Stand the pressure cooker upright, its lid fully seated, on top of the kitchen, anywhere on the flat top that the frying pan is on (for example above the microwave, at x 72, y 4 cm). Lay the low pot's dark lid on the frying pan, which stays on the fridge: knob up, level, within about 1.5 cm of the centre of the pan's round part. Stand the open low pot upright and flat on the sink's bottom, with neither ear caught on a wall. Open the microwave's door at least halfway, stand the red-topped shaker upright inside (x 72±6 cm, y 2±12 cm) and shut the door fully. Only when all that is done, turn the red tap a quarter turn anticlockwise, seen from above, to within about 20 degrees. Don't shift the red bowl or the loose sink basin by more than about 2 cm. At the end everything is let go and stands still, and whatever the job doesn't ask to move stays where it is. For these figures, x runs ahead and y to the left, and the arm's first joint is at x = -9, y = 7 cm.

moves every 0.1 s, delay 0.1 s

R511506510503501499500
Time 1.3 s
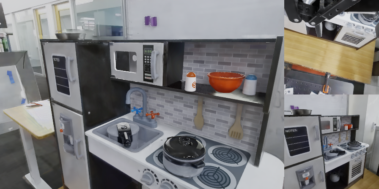C516 R431495330513599490413516546091e342444251

R522512519505503498500
R539515537508505497490
R552516550510507497490
R560516559511508497487
R564515563512509498495
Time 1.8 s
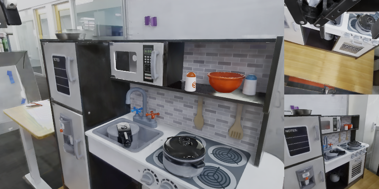C516 R441498340518598499414516549080e346440256

R565514565512509498490
R566513566512509498494
R566514567512509498489
R566514568512509498494
R566514568512509498490
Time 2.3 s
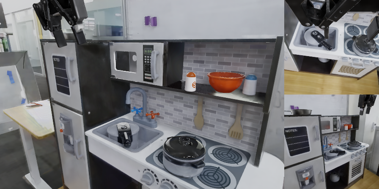C516 R461504361523597511419512558069e360429270

R567515569512509498495
R568514570513509497489
R568514570513508497493
R567513569512508497490
R565511567511508497495
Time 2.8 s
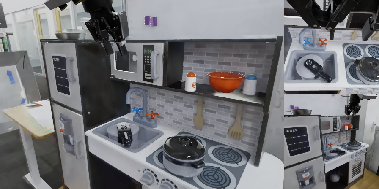C516 R486510386529592525426505567052e379426292

R553508554509506498495
R541505541507505498500
R526501525504503499500
R515497514503502500500
R508495507
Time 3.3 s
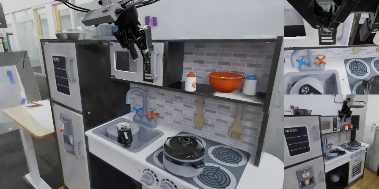C516 R501515401533589531430501571046e392429307

R505494504
R504495503
R503496503
R503498502
R502499502
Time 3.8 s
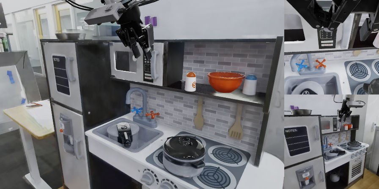C516 R502514402534589532431500572046e392429308

hold
hold
hold
hold
hold
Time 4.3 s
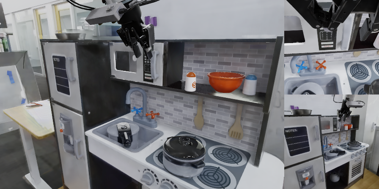C516 R503513403534588532431500572046e393429309

hold
R510506507
R521512515
R524513518
R524512519
R520509516
R516505513
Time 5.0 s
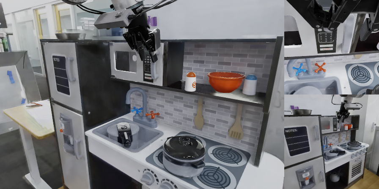C516 R508517407533589533431499572046e397432314

R510502508
R506500504
R503500501
hold
hold
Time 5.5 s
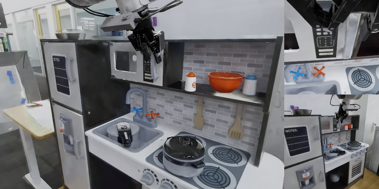C516 R511517410534588533431500572046e400433317

R501500498
hold
hold
hold
hold
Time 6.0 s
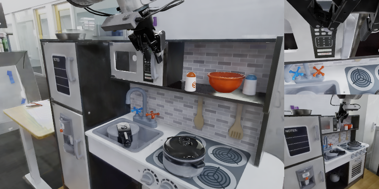C516 R511517410534589532431500572046e400434317

hold
hold
hold
hold
hold
R500500500500500499460
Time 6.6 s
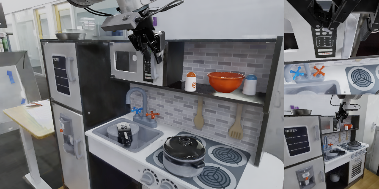C516 R511517410533589532431500572046e400434317

R499500500500500499460
R500500500500500499460
R500499500500500499466
R492498494499503500476
R483497490499506500483
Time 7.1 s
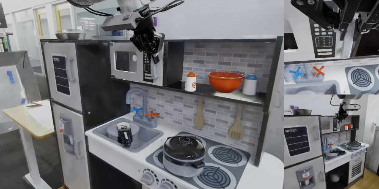C516 R511517410533589532431500572018e400433317

R468497478498512501483
R454497466498518501482
R438498459498522502490
R427498456499525503490
R418498459499526504490
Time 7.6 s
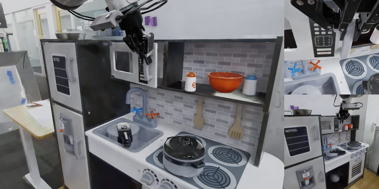C516 R503518403538590524444502583018e394430311

R413498463499526504490
R410499472500526504490
R409499479500526504490
R408499490501526503490
R409499498501526502490
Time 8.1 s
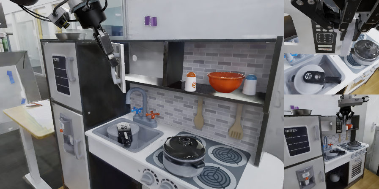C516 R476518393537592508475501597018e382426299

R412499510501525502490
R415499519501524502490
R417500530501524502490
R416501539502523502490
R429499537502518503490
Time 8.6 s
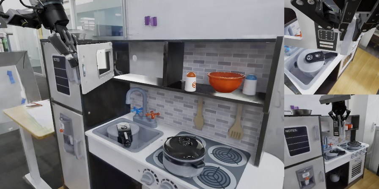C516 R447519397535594496510501600018e375425295

R444498532501513503490
R468498521500508502490
R483498511500505502490
R491498506
R493498505
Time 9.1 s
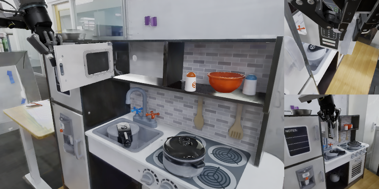C516 R431519405533594492524500597019e375426300

R494498504
R494498504
R494498504
R495498503
R497498502
R498498501
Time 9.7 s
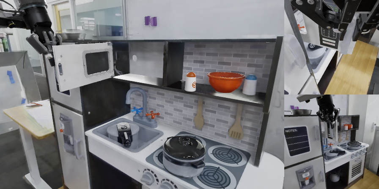C516 R430519406532594492525500597019e375426301

R500498500
R500498500
R501498499
R501498499
R501497499500499500533
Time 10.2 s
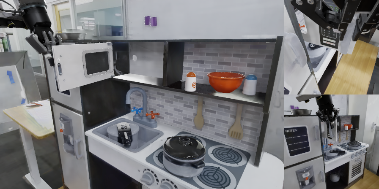C516 R429519406532595492525500597019e375426301

R501497499500499500533
R496481499500494499533
R493468497499491497525
R491455496499486496516
R490446496500482494507
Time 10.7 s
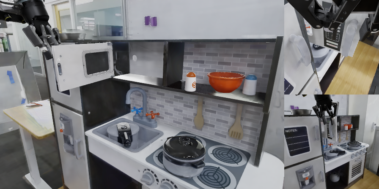C516 R428514408532594493519500598045e374426300

R501455488500477493500
R513468481501474493500
R525483473501472492500
R531494468502470492500
R537502468503469491500
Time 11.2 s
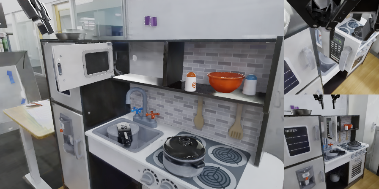C516 R428494406537593506484500599052e370426288

R539506467503469491500
R555513470504473490500
R570518473505477489500
R584524479505484490500
R591528484505490490500
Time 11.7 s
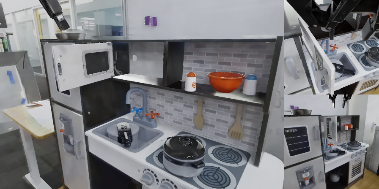C516 R444492398539589522453500588052e368427275

R595529487504495491500
R596529490504497491500
R595535490503500491500
R594539489503503492500
R592547487502505492500
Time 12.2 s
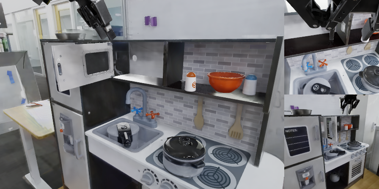C516 R480500391545583531445499584052e377426282

R590554485502507492500
R584555492505505489500
R580553499508503486500
R576547509511500482500
R574541516513497480500
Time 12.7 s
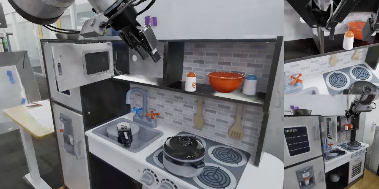C516 R511515386557575533450500586052e390428301

R560533515511497482500
R546528512509497486500
R527520508506498491500
R513512505505499495500
R505507501504500498500
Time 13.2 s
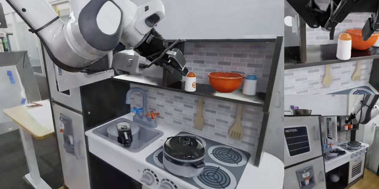C516 R530524390569559541447502585052e404436318

R500504499503500500500
R498505498
R497507497
R496507496
R496508497
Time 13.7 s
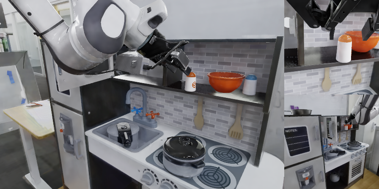C516 R531523391570558542447503585052e406437320

R495506498
R495504500
R496501500
R498499500
R499498500
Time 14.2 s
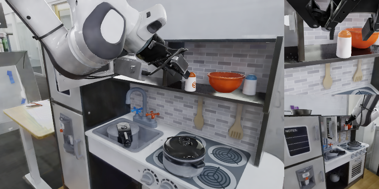C516 R531525390569558543447500585052e407437320

R499498499
R499498499
R499498500
R499498500
R499498500
R499498500
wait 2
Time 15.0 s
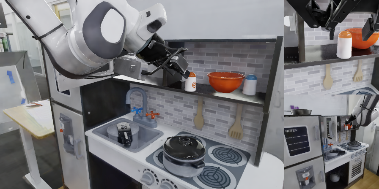C516 R530525390569558543447500585052e407437320

hold
hold
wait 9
R512509505
R523517512
R527519515
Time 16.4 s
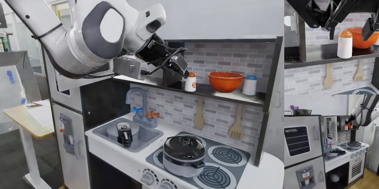C516 R530525391569558543447500585052e406437320

R530519516
R530519515
R528518515
R525517514
R523516514
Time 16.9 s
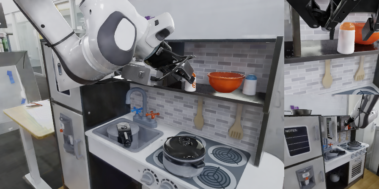C516 R535530393569559543446501584052e412441323

R519513511
R515510509
R513507507
R511505506
R511505506
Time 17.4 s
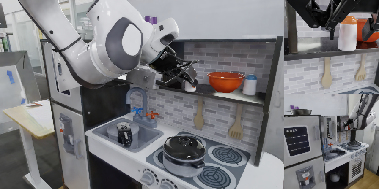C516 R538533395569559542446502584052e415444325

R510506506
R509506505
R507505504
R504502503
R501499502
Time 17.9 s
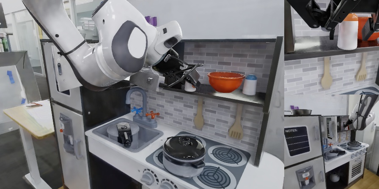C516 R541534396569558543447501585052e417446326

R499498501
R498497500
R498498500
R498498499
R498499499
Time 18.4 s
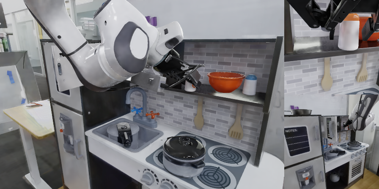C516 R541534397569558543447500585052e417446326

R498499499
R498500498
R498500498
R498500498
R498500498
R498500498
R498500498
R498500498
R498500499
R498499499
R498499499
R499498500
hold
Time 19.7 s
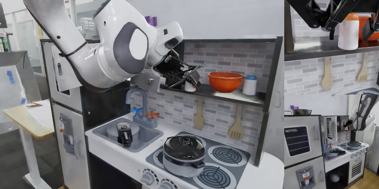C516 R541534397569558543447500585052e417446326

hold
hold
hold
hold
R500501500500500500460
R500501500500500500460
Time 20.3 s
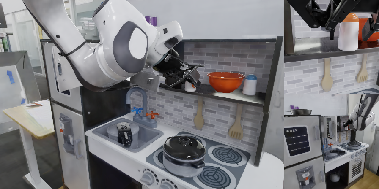C516 R541534397569558543447500585051e417446326

R500500500500500500460
R500500500500500500460
R492491495500499499468
R483482490500499499468
R470481480500495499468
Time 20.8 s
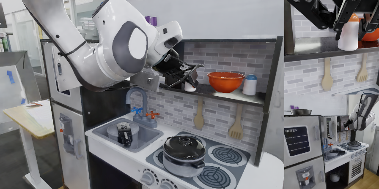C516 R541534396569558543447500585032e417446326

R459482471500491500490
R449488483500488500490
R444493499500487501490
R440496521501487501490
R438498537501487501490
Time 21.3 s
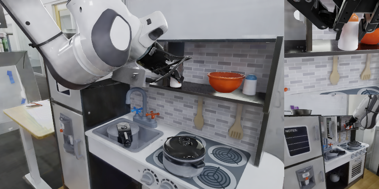C516 R528529392564558550438502578032e412438316

R438499544501487500490
R439499546501488500490
R452500554501490500490
R465501561501491499490
R493503562501495499490
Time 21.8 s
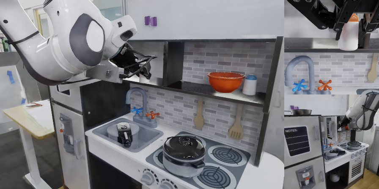C516 R502529412552558562423500564032e405436317

R519506561
R539506557
R549505555
R543508542
R534511530502503501490
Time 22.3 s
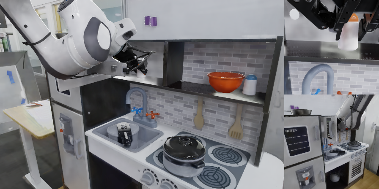C516 R501529429550558565420502560032e408439324

R524516517501503501490
R517519510501503502490
R514514507501503502490
R513509506502503501490
R513505506502503501490
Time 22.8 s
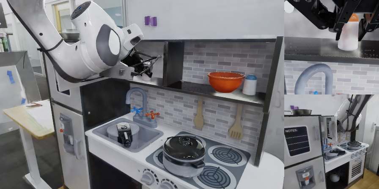C516 R506533435550558564420502560032e413444328

R513503506502503501490
R512503506502503501490
R512503506502503501490
R511504505502502501490
R508503504
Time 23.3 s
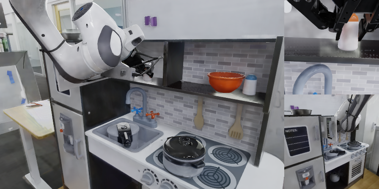C516 R507534435550558564421501561032e413445329

R505502502
R502502500
R500502499
R499502498
R498502498
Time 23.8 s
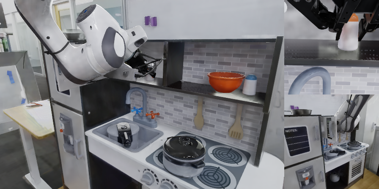C516 R510534437551557564421500562032e415447330

R498502498
R498502498
R498502498
R498502498
R498502498
R498502498
R498502498
R498502498
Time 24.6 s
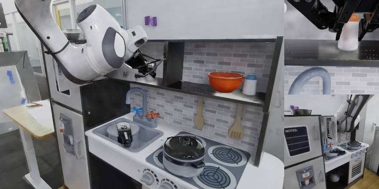C516 R510534437551557565421500562032e415447330

R498502498
R498502498
R498502498
R498502498499500500516
R498502498499500500516
R486497485499500500516
R476489473499500499510
R466475462497503501500
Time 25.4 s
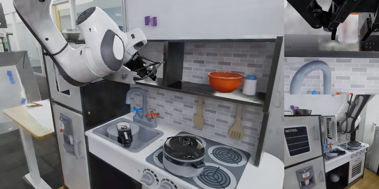C516 R508537435550559564421500562048e414446329

R457463453494507504500
R453447449491512508490
R451438446487515512490
R453429449486516515480
R456426452486515517488
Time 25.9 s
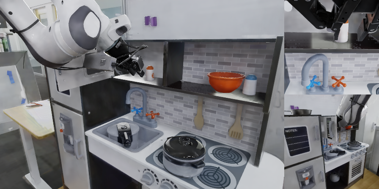C516 R498530422551568553426502568038e401435320

R447430461488510516479
R436436470490505514489
R423445481492499512482
R415451488493496511490
R411457495495494510485
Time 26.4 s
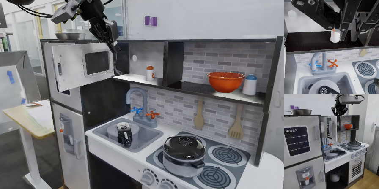C516 R476507408542585531435504576012e381426297

R410461499496493510493
R409468513498495508494
R409474525499497507500
R425501528501499505500
R441525526502501505500
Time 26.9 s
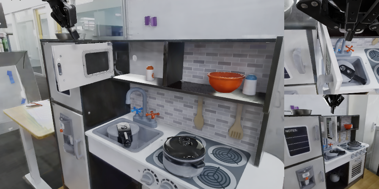C516 R444498410532591526429505571000e372425287

R481527506503502503500
R514520489504503502500
R542506482507502500500
R558496479508502498500
R570491484508500497500
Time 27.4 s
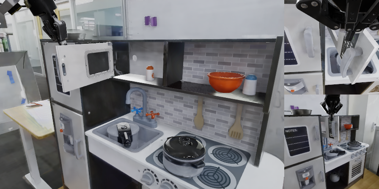C516 R438509409530592524430504571000e371425287

R575490489508500497500
R579489499508499496500
R582491508507499497500
R584491519507499497500
R585490528507500497500
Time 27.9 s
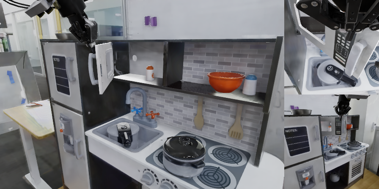C516 R464510400533590529430503572000e375425288

R583490537507500497500
R580490541506500496500
R567489541505500496500
R556488538505500496500
R546489537505500497500
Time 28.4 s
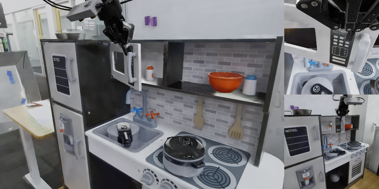C516 R491511406535588532430502572000e387427304

R541488536505500497500
R535488533505500497500
R530487530505500497500
R525487527505500497500
R521486525505500498500
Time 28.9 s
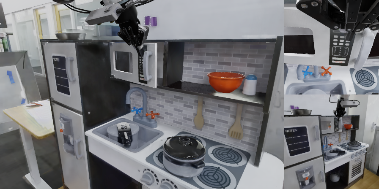C516 R501512413537587532430502572000e394430313

R517486521505500498500
R514485518505500498500
R511485516505499498500
R510485515504499498500
R509485514504500498500
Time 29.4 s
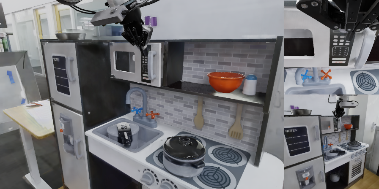C516 R504512415537587533430502572000e396432316

R509486514504500498500
R507488512504500499500
R505493509
R503497505
R501499502
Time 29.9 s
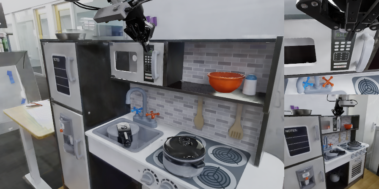C516 R506508418538585536430500572000e396432316

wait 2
R487497486
R475493471
R467503457499493500514
R459513444497487500506
R462529448496479501513
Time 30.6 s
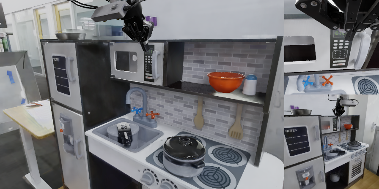C516 R504508415537585537428501570007e395431314

R467540458496474502500
R473547467495471502514
R478549472495470502509
R481549474494470501517
R483549475494469502509
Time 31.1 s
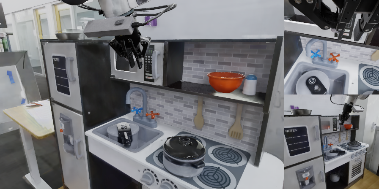C516 R496521404524587542411502546025e392429308

R483549476493469503516
R484549477493469503508
R484550478494469503516
R484551479494468504509
R484556485495472504513
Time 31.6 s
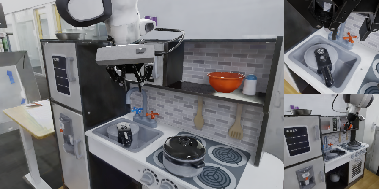C516 R493539396508591541401504509044e397431313

R486560491496475504505
R486562502497483503505
R485563510498489503500
R487551512499494502500
R490539512500497501500
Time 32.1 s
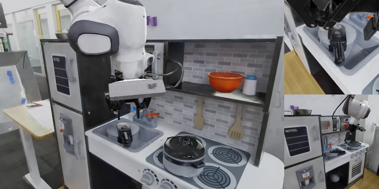C516 R489561392494593536402501481058e405437321

R494521507
R497508503
hold
R499496499
R497496499
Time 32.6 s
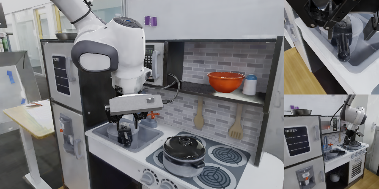C516 R487572396493593535402501478058e409441326

R496496499
R495497499
R496497498
R496497498
R497496498
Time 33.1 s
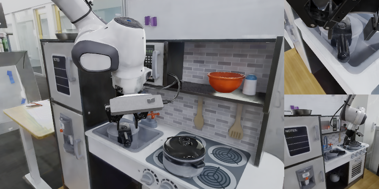C516 R487572396492593536402501478058e410442326

R496497498
R496498497
R496499497
R497500497
R498500498
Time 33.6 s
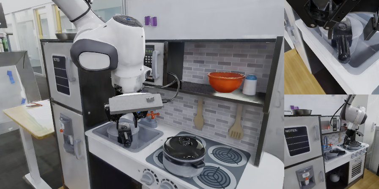C516 R487571396492593536402501478058e409441325

hold
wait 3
R503514509
R505528518500501500500
R505532520
R508533519
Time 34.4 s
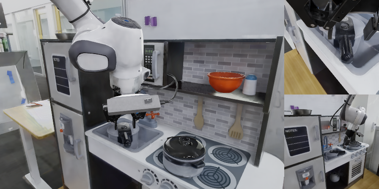C516 R485573397492593537402500479058e410441326

R510531517
R510528515
R509527515
R508528514
R506527512
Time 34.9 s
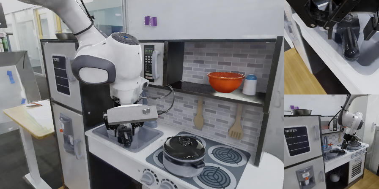C516 R484582400492593536402499479058e413446330

R504526510
R505520508
R507514507
R508509507
R509507507
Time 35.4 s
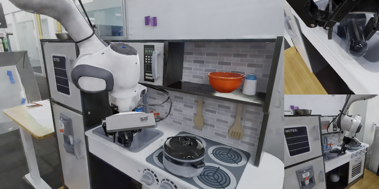C516 R483587401492593536402499479058e415449333

R508507506
R505506504
R503505502
R501502501
hold
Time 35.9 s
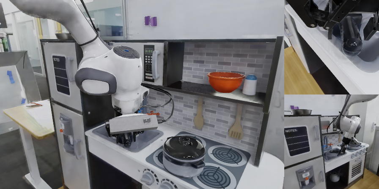C516 R485589403493593536402500479058e416451334

R499498500
R499498499
R498498499
R498498499
R498498499
R498498499
R498498499
R498498499
R498498499
R498498499
R499498498
R499498498
R498499498
R498499498
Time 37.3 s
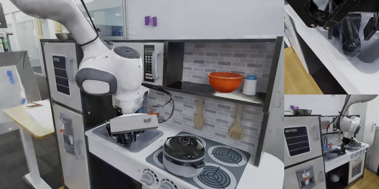C516 R485589403493593537402501479058e417451334

R498500498
hold
hold
hold
hold
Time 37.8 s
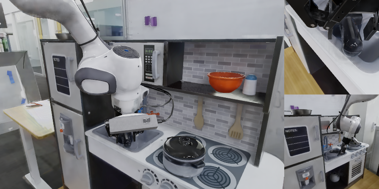C516 R485589403493593536402500479058e416451334

hold
R500500500499500500460
R500500500499500500460
R500500500499500500460
R500500500499500500460
R501485496499500500464
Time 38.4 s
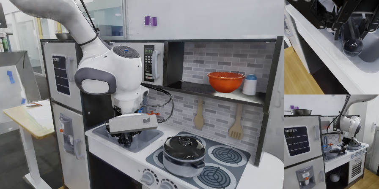C516 R485589403493593536402500479034e416450333

R501470492499500500470
R502456492500500501470
R502446492500500501470
R498442483
R494442474
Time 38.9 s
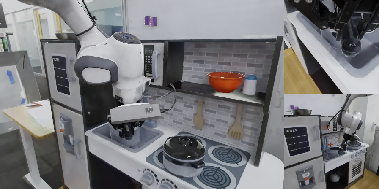C516 R487581402494593536402502479030e414447331

R488437468
R483432466
R479422471500502503490
R476415476500503502490
R473410487501508502490
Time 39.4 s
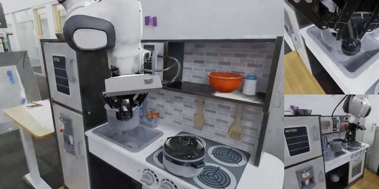C516 R486556392494593536402502480030e402434316

R471409495502513502490
R469409502502517502490
R469409506502519501490
R471409508502521501490
R472409510503521501490
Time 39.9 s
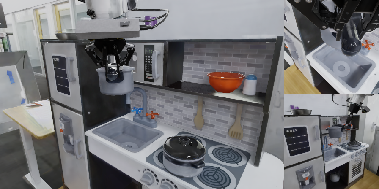C516 R477522392500592540400502497030e386427299

R473410511503522501490
R475411511502522501490
R480411519502522501490
R485412526502521501490
R505434549501517501490
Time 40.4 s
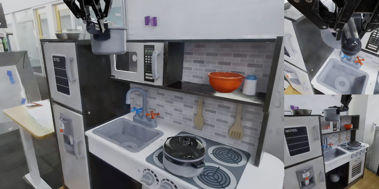C516 R467493397510590542402501521030e373425287

R525457568500513501490
R540478582498508501490
R549492590497504502490
R549498588497502502490
R546498583497502502490
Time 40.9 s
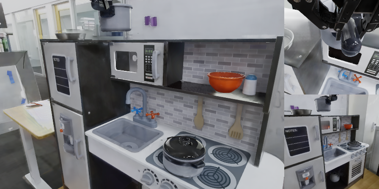C516 R470475419517588543406501535030e380426299

R537506565498502502490
R528514550
R520519532
R514519520
R510511513
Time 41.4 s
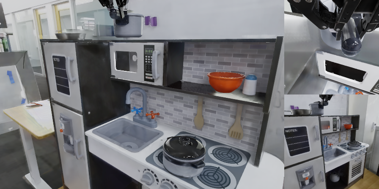C516 R479479436516589542406500535030e393431316

R509503511
R507502509
R507502509
R507502509
R507502509
R507502509
R506502507
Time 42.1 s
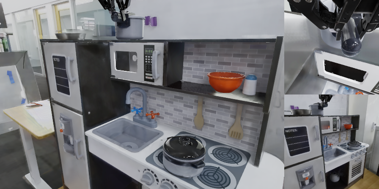C516 R480482438516590542407500536030e395432317

R504502505
R502502502
hold
R499502498
R498502497
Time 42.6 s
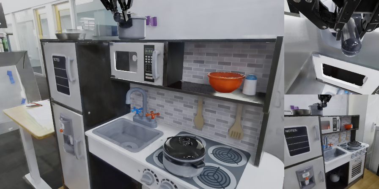C516 R482482440516589542407500536030e396433319

R498502497
R498502497
R498502497
R498502497
R498502497
R498502497
R498502497
R498502497
R498502497
R498502497
R498502497
R498502497
R498501497499499500536
R498501497499499500536
R491498480499499500536
R486490466501500499528
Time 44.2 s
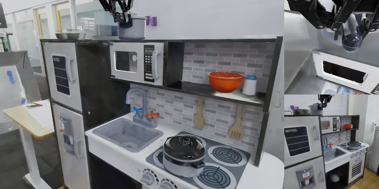C516 R481483439516590541407500536038e396433319

R480483451502500499519
R476479441503500498510
R490491438504505497500
R505505439505510497500
R526519444506516496500
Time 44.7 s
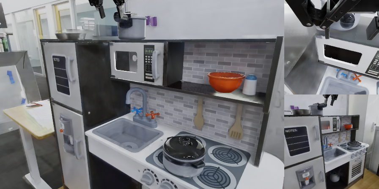C516 R475482422516591538408500539067e387428307

R540527448506520495500
R550532451506523495500
R554533452506523495500
R556534453506524495500
R558534454506524494500
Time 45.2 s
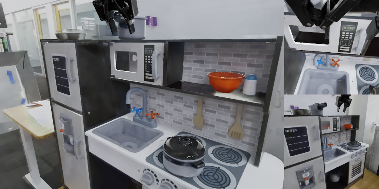C516 R489497400527590534420501560067e383426299

R559533455506524494500
R560534456507524494500
R559539458507522494500
R557544459506520493500
R549552465506516493495
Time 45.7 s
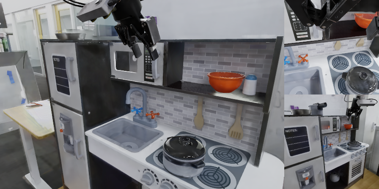C516 R506515380539588527441501581067e387427300

R542558470506513492495
R534566476506509492493
R529571480505507492500
R531569489505505493495
R535566496504505493500
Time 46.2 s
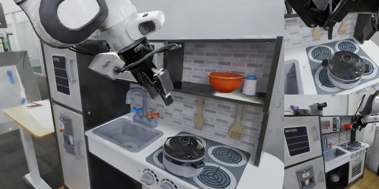C516 R514542367547585525452501588058e399430306

R536548504504503494500
R534533508503502495500
R531513510503502495500
R529498510504502495500
R526490509504502495500
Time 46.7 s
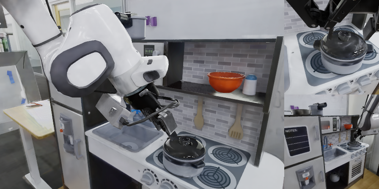C516 R518561365548584524454501589056e412437313

R523488508504501495500
R522488507503501496500
R521489506503501496500
R519492505502501496500
R513496504
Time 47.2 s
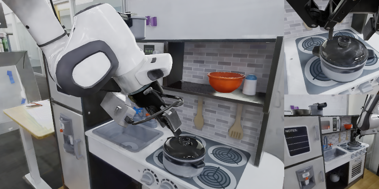C516 R521560366550583525455500589056e413438313

R507500502
R502502501
hold
hold
R498498500
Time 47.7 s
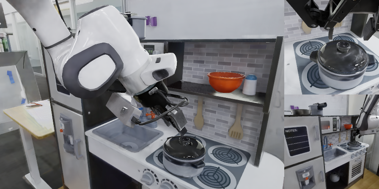C516 R525559367553581526455501589056e415440314

R498498500
R498498499
R498498499
R499498498
R499498498
R499498498
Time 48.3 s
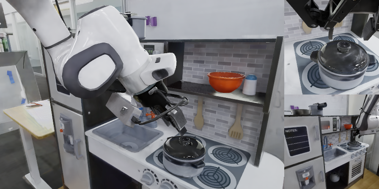C516 R524559368553581526455501589056e415440315

R498498499
R498498499
R498499500
R498499499
R498500499
R497501499
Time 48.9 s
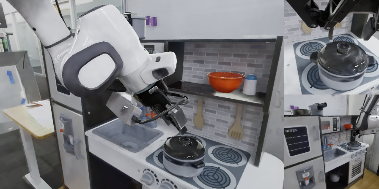C516 R525558367553581526455501589056e414439315

R497501499
R497501499
R498501499
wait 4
R509511504
R518523508
R521528510
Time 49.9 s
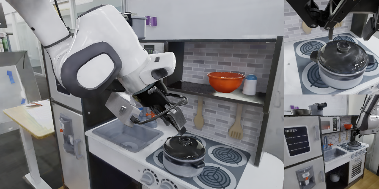C516 R524559367553581526455501589056e415440315

R525530512
R525529512
R524526512
R521522511
R520520511
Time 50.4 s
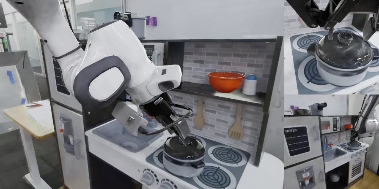C516 R527567369551582524455502589056e420444318

R517515509
R515511508
R513508507503501499500
R512506507503501499500
R511506506
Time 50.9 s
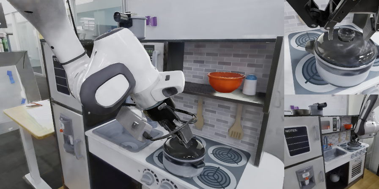C516 R529570370551582524454502589056e422447319

R510506505
R507505503
R503503503
R501501502
hold
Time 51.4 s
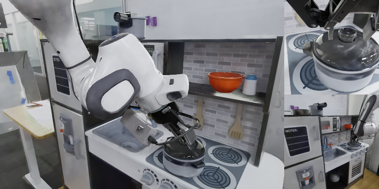C516 R532571371552581526455500589056e425449319

R498498500
R498498499
R498498499
R498498499
R498498499
R498498499
R498498499
R498498499
R498498499
R498499499
R497499499
R497500498
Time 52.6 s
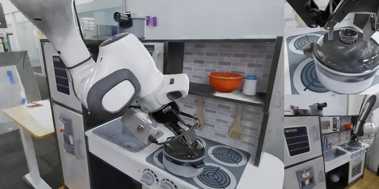C516 R533571371552581526455500589056e425449319

R497500498
R497501498
R498501499
hold
hold
hold
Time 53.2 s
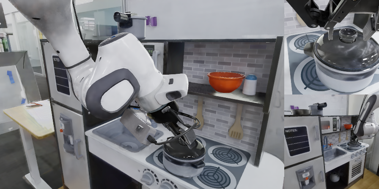C516 R532571371552581526455500589056e425449319

hold
R500500500500500500460
R500500500500500500460
R500499500500500500460
R500499500500500500460
R495487497499500500466
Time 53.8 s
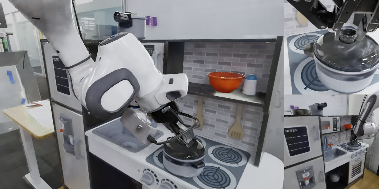C516 R532571371552581526455500589034e425449319

R490476494499500500470
R473460489500499500470
R457448484500498501470
R447442495500495501490
R442439509499491502490
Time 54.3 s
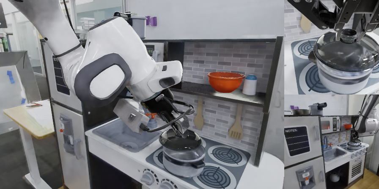C516 R527561369553580527455500589031e417442316

R440438524499488501490
R441438531498486500490
R441437532498486500490
R441437531498486499490
R443436532498486499490
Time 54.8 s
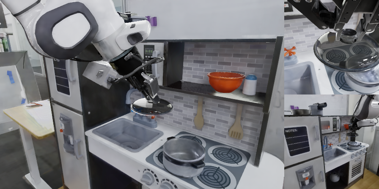C516 R509541379548581533446498584031e399430307

R444435532498486499490
R446435534498486499490
R448434537499485499490
R450435540499485499490
R452435543500484499490
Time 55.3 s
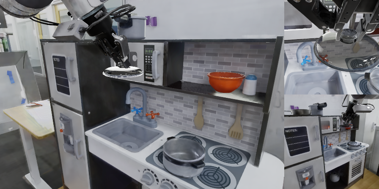C516 R485516394542582540432499573031e379426297

R455435547500483498490
R456435549500482498490
R458436552499482499490
R459437555499481499490
R458443561500481499490
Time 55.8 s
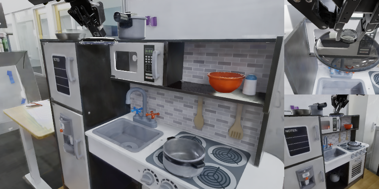C516 R465494410533582547419499559031e370425290

R456450566500482499490
R452465571500483499490
R450478575500485500490
R447491577500487500490
R445499577500489501490
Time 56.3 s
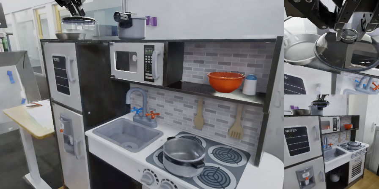C516 R443479430524581553409500541031e370425292

R457502564500492500490
R470502550500495500490
R490499534
R502497523
R509495517
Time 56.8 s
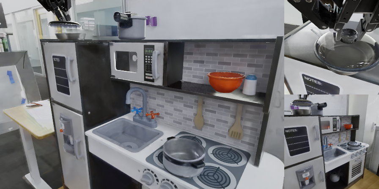C516 R426481446517582555405499532031e373426300

R509495515
R509495514
R509496513
R508497512
R506498509
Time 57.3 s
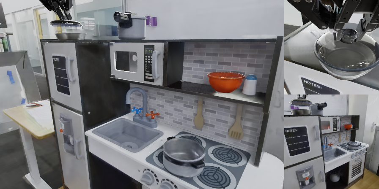C516 R427480448518581555405499532031e374426301

R504499506
R502499502
hold
R499499497
R498500497
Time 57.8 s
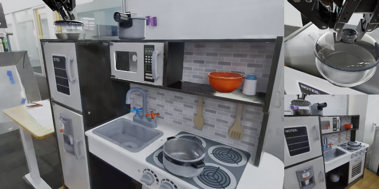C516 R429480451518581555405499532031e376426304

R498500497
R499500497
R499500496
R500500496
R499500496
R499500496
R499501497
R499502497
R499502497
R500502498
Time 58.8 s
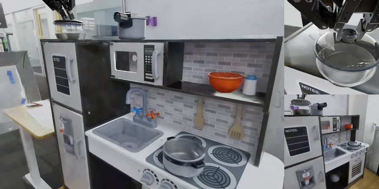C516 R428479451518581556405499532031e376426304

hold
hold
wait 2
R501508505
R502516509
R502519508
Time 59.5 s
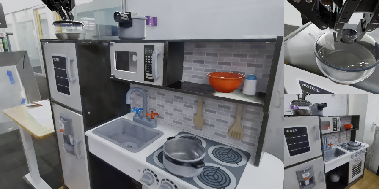C516 R428480450518581555405499532031e375426303

R502518509
R502516510
R502514510
R502509510
R502506510
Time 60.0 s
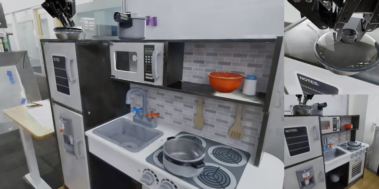C516 R428486449518582554406499533031e376426304

R501503510
R501502510
R501502510
R501502510
R501503509
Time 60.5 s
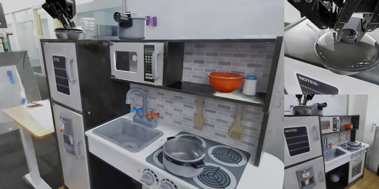C516 R429487450518582554406500533031e376426304

R500502507
R500502504
hold
hold
hold
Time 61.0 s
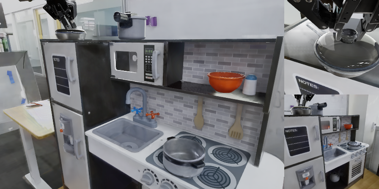C516 R429487452519581556405500533031e377426305

R500500501499500500524
R500500501499500500524
R497486492499500500524
R494472484499500500516
R509471466499501500507
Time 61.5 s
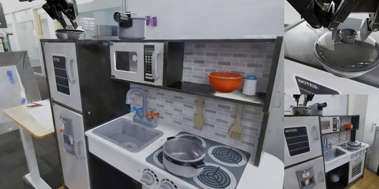C516 R429487452519581556405500533051e377426305

R524475449498503500500
R541484434498504501500
R550492426498505501500
R554505423498507501500
R553515423498509502500
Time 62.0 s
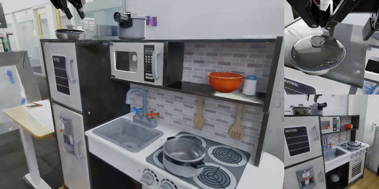C516 R442480438523581553408501539054e374425298

R549530427498512502500
R546541432498515502500
R545551439499517501500
R546557444500519501500
R547561447500520500500
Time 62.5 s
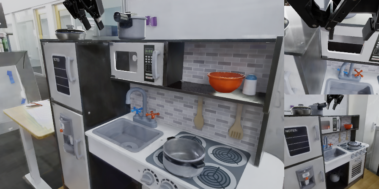C516 R464493415530584545417500555054e373425293

R548563451500520500500
R550566456500520500500
R551567460500520500500
R554569465501519500500
R557570469501518500500
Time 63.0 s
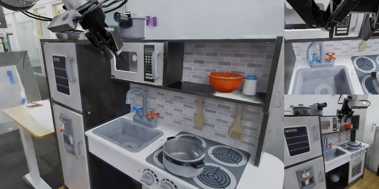C516 R480515399539585536431501573054e378425297

R558571475501517501500
R560573478501516501500
R561572482501516501500
R564571484501516500500
R559567489501513500500
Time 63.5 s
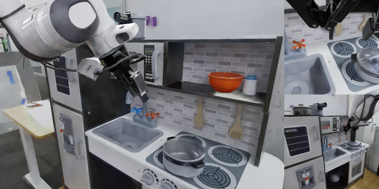C516 R502546386546585525451501587054e400431309

R554563495501509499500
R541549501501505499500
R532537505501503498500
R521518505
R514504504
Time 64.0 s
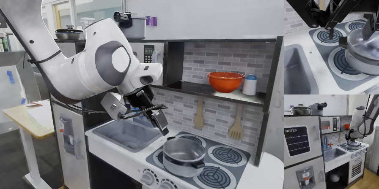C516 R515567383547586521459500591054e417443319

R510495503
R507491501
R506491499
R504493498
R502496498
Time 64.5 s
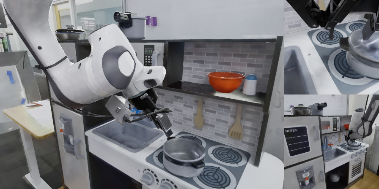C516 R519569384548585521460500592054e419445322

R500497498
R498498499
R498498499
R498498499
R498499499
R498499498
R498500498
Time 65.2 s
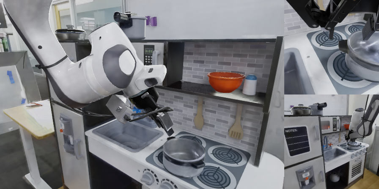C516 R520569384549585521460500592054e419445322

R498500498
R497500498
R497501498
R498501498
hold
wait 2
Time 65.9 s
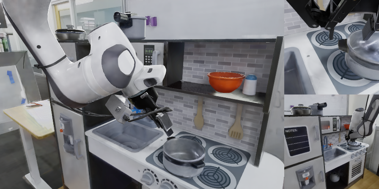C516 R519569384549585521460500592054e419445322

hold
R508511504
R517522507
R520527509
R524530511
R524530512
R523529512
R521526511
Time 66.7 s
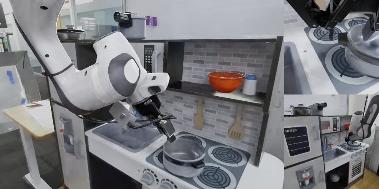C516 R522575384548586519460502592054e422449325

R519524510
R516518509
R514513509
R512509508
R511507508
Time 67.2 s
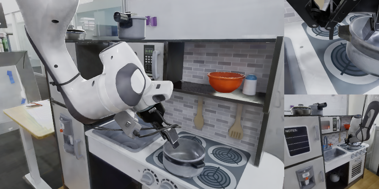C516 R524580385548585519459502591054e425453327

R510507507
R509507507
R508507506
R506506505
R503504503
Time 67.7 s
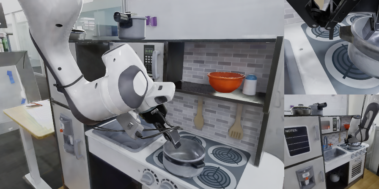C516 R526581386549585520461501592054e426455328

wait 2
R499497499
R499497499
R498498499
R498498498
R498498499
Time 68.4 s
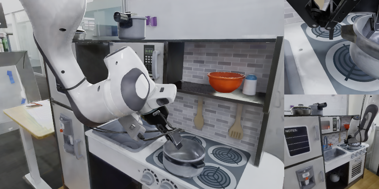C516 R527582387549585521460500592054e427457329

R498498499
R497498499
R497498499
R498498499
R498499498
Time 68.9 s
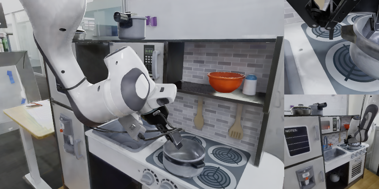C516 R528582387549585521460500592054e427457329

R497499498
R497500498
R497500498
R498500498
hold
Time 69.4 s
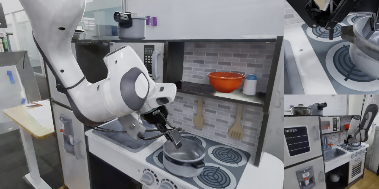C516 R527582387549585521460500592054e427456328

hold
hold
hold
hold
R500500500500501500460
R500500500500501500460
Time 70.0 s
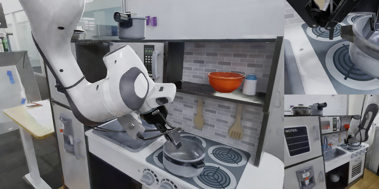C516 R527582387549585521460500592053e427456328

R500500500500501500460
R500500500499501500460
R497487498499500500468
R495474495499499500473
R477472506500492500473
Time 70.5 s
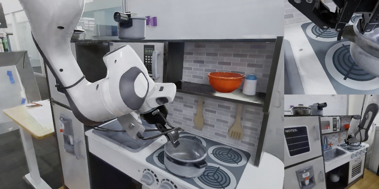C516 R527581386549585521460500592027e427456328

R461475517500486500473
R442484528500480501490
R431491537500476501490
R430494543501475500490
R433495546501475499490
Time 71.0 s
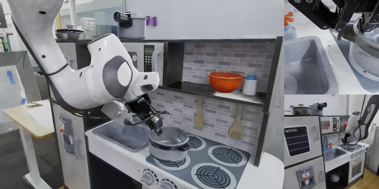C516 R513575394544586527447500585027e422449325

R443496549501476498490
R450497553501477498490
R454497558502478498490
R456498562502479499490
R459506560502481499490
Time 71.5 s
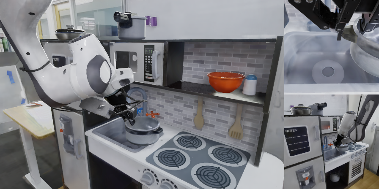C516 R487575415532586539423500563027e418447327

R464515558501483499490
R480530543501488498490
R492541530501493498490
R503549520502496498490
R507552516503498498490
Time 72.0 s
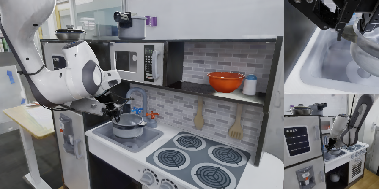C516 R473579429525587543413500550027e417450332

R508548513503499499490
R507542512503500499490
R507531511504501499490
R507523511504501499490
R507514511504501499490
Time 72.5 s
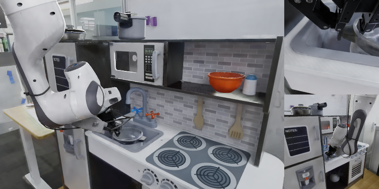C516 R472596429524587543412501548027e418461343

R507508511504501499490
R507504511504501499490
R507503511504501499490
R506503511504501500490
R505503511504501500490
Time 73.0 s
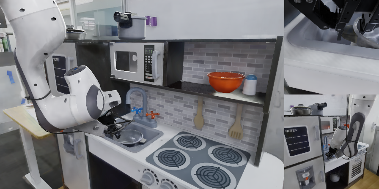C516 R472598429525586544412501548027e418463346

R505504509
R503504506
R502503504
hold
hold
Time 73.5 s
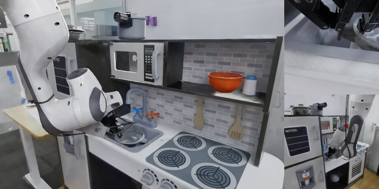C516 R474599432526585546413500549027e418466347

R498500498
R498500498
R498500498
R498500498
R498500498
R499500498
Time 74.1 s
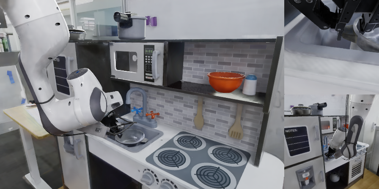C516 R474599432526585546413500549027e418466347

R499500498
R499500498
R499500498
R499500498
R499500498
R499500498
R499500498
R499500498
R499499498499500500519
R499499498499500500519
R492485487499500500519
R486469478499500500512
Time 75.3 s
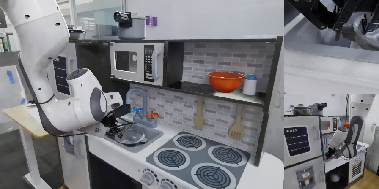C516 R474600432525585546413499549038e418465347

R492458476503505502500
R499450477506510505500
R512458484510516508492
R521468491513520511492
R527477497515522512489
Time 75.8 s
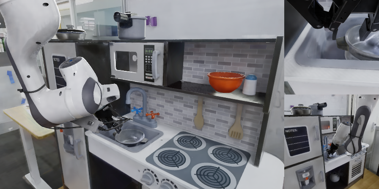C516 R473588426525584548419492558041e417456340

R529481501516524513495
R530481503516524513491
R530481505517525513500
R532481505517525513492
R533481505517525513500
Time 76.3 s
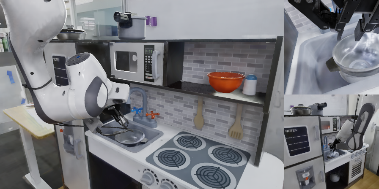C516 R482582423527580554440470574028e423455332

R534482505517525513491
R535482505517525513495
R536482505517525513491
R537483505518525513500
R538484506518525513492
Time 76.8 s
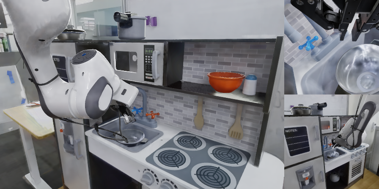C516 R491575422532574559471448581018e428455326

R540486506518525513500
R539499514518524514495
R538511522518523514500
R531518525516519512500
R525521526514515510500
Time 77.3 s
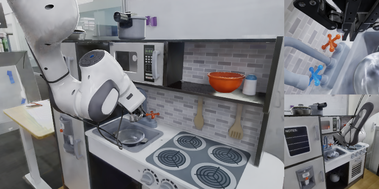C516 R503572423538568563508430571009e433459322

R519516520510510506500
R516509514507506502500
R515503509504504500500
R514500506503503500500
R512499505503503500500
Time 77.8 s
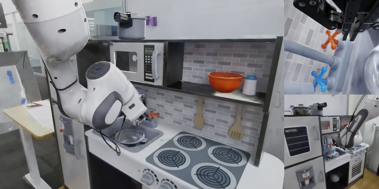C516 R505577428538566565519426564009e437466325

R511500504502503500500
R509501503
R506502503
R503502502
hold
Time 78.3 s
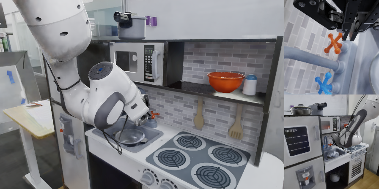C516 R508576428540565565522425562009e438467325

hold
hold
hold
hold
hold
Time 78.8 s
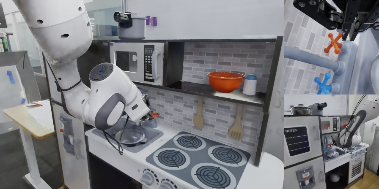C516 R508577429540564565521424562009e438468325

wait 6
R502501502
R505502505
R507503508
R508504510
R509505510500500500500
R509507509
R511507507
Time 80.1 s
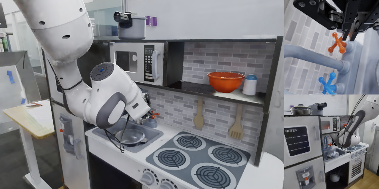C516 R509576431541563566520424561009e438469326

R512506506
R513506505
R513505506
R513505506
R512504506
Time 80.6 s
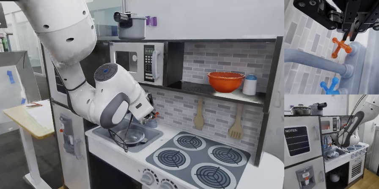C516 R513576432542563565520423561009e439471326

R511503505
R510502505
R507503504
R506503503
R504504502
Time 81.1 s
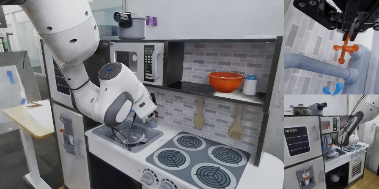C516 R515576433542563565520423561009e440472326

R503504502
R503504502
R503504502
R502504501
R502503501
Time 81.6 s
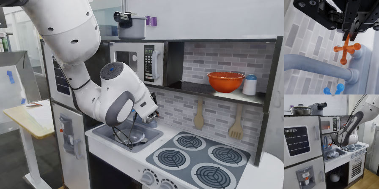C516 R516576433541564565520424561009e440472326

R501503500
R500502500
R499502499
R499502499
R499502499
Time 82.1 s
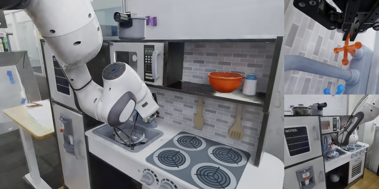C516 R516576434540564566520424562009e441474325

R499502499
R499502499
R499502499
R499502499
R499502499
R499502499
R505503500498494497500
R510504501497488493500
R511504504496483490500
R512505505497480489500
R510504506498480488500
R508503506498480487500
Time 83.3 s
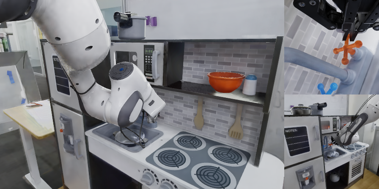C516 R517576435534564569502426567009e445477319

R506503504499483489500
R505502502499487491500
R505502501500492494500
R504502501500496496500
R504502500500498498500
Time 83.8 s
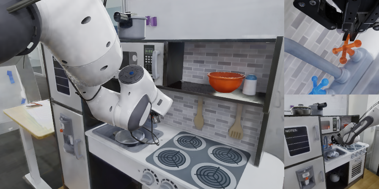C516 R517576436528561574482428567009e451485310

R504502500
R504502500
R504502500
R504502499
R504502499
R504502499
R502495492
R501488485
R496485475497497495500
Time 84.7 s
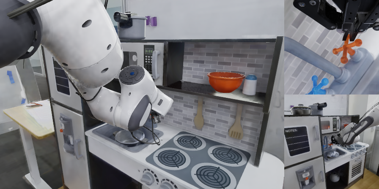C516 R518576436528561574481428567009e451485309

R491481467495494491500
R480477459492490486500
R472474455489487482500
R466473451488485479510
R463472450487484478510
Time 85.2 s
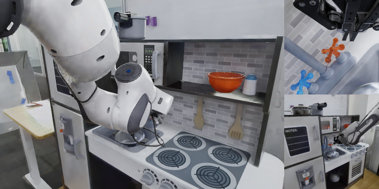C516 R515575426528564572467436570010e449478305

R460472451486483478535
R457472453486482478527
R453474456486482479540
R451477457487482479540
R456479465489485482540
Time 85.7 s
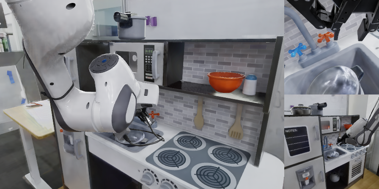C516 R503573411529569566439460568043e440461307

R464480473492488485540
R477479483496493490535e471471504
R486479490499496493526e480479499
R493480494501498495517
R495481496502499497508
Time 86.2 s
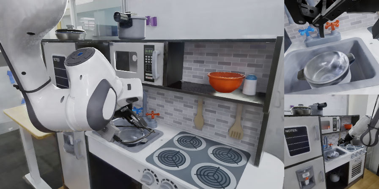C516 R494572404529573562427475563082e431452311

R496482498503500497500
R496482498503500497500
R496484499503500498500
R496489499
R498493500
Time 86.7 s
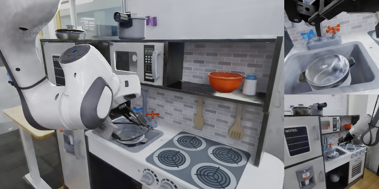C516 R493569403530571563425476562091e429450310

R500497500
hold
R501502501
R501502501
R501502502
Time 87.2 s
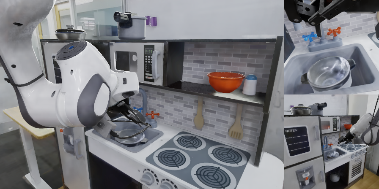C516 R492567403531571563426476562091e428448310

R501502502
R501502502
R501502502
R501502502
R501502502
R501502501
R502501501
R502500501
R502500502
R502500502
R502500502
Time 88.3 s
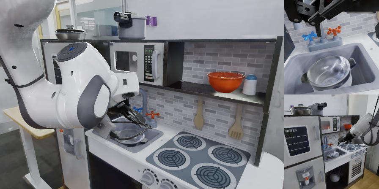C516 R492568403531571564426476562091e429449310

hold
hold
hold
hold
hold
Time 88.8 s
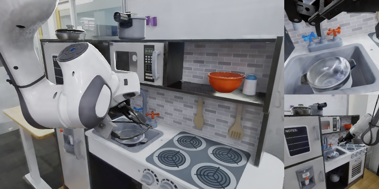C516 R493568403531571564426476562091e429449310

hold
hold
hold
hold
hold
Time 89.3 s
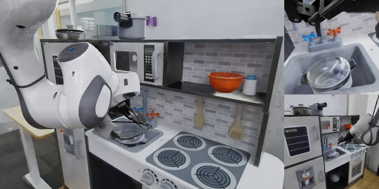C516 R493568403531571564426476562091e429449310

hold
hold
hold
hold
hold
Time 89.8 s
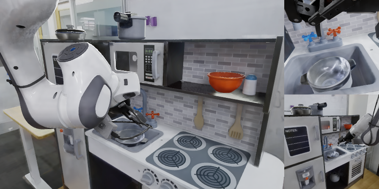C516 R493568403531571564426476562091e429449310

done
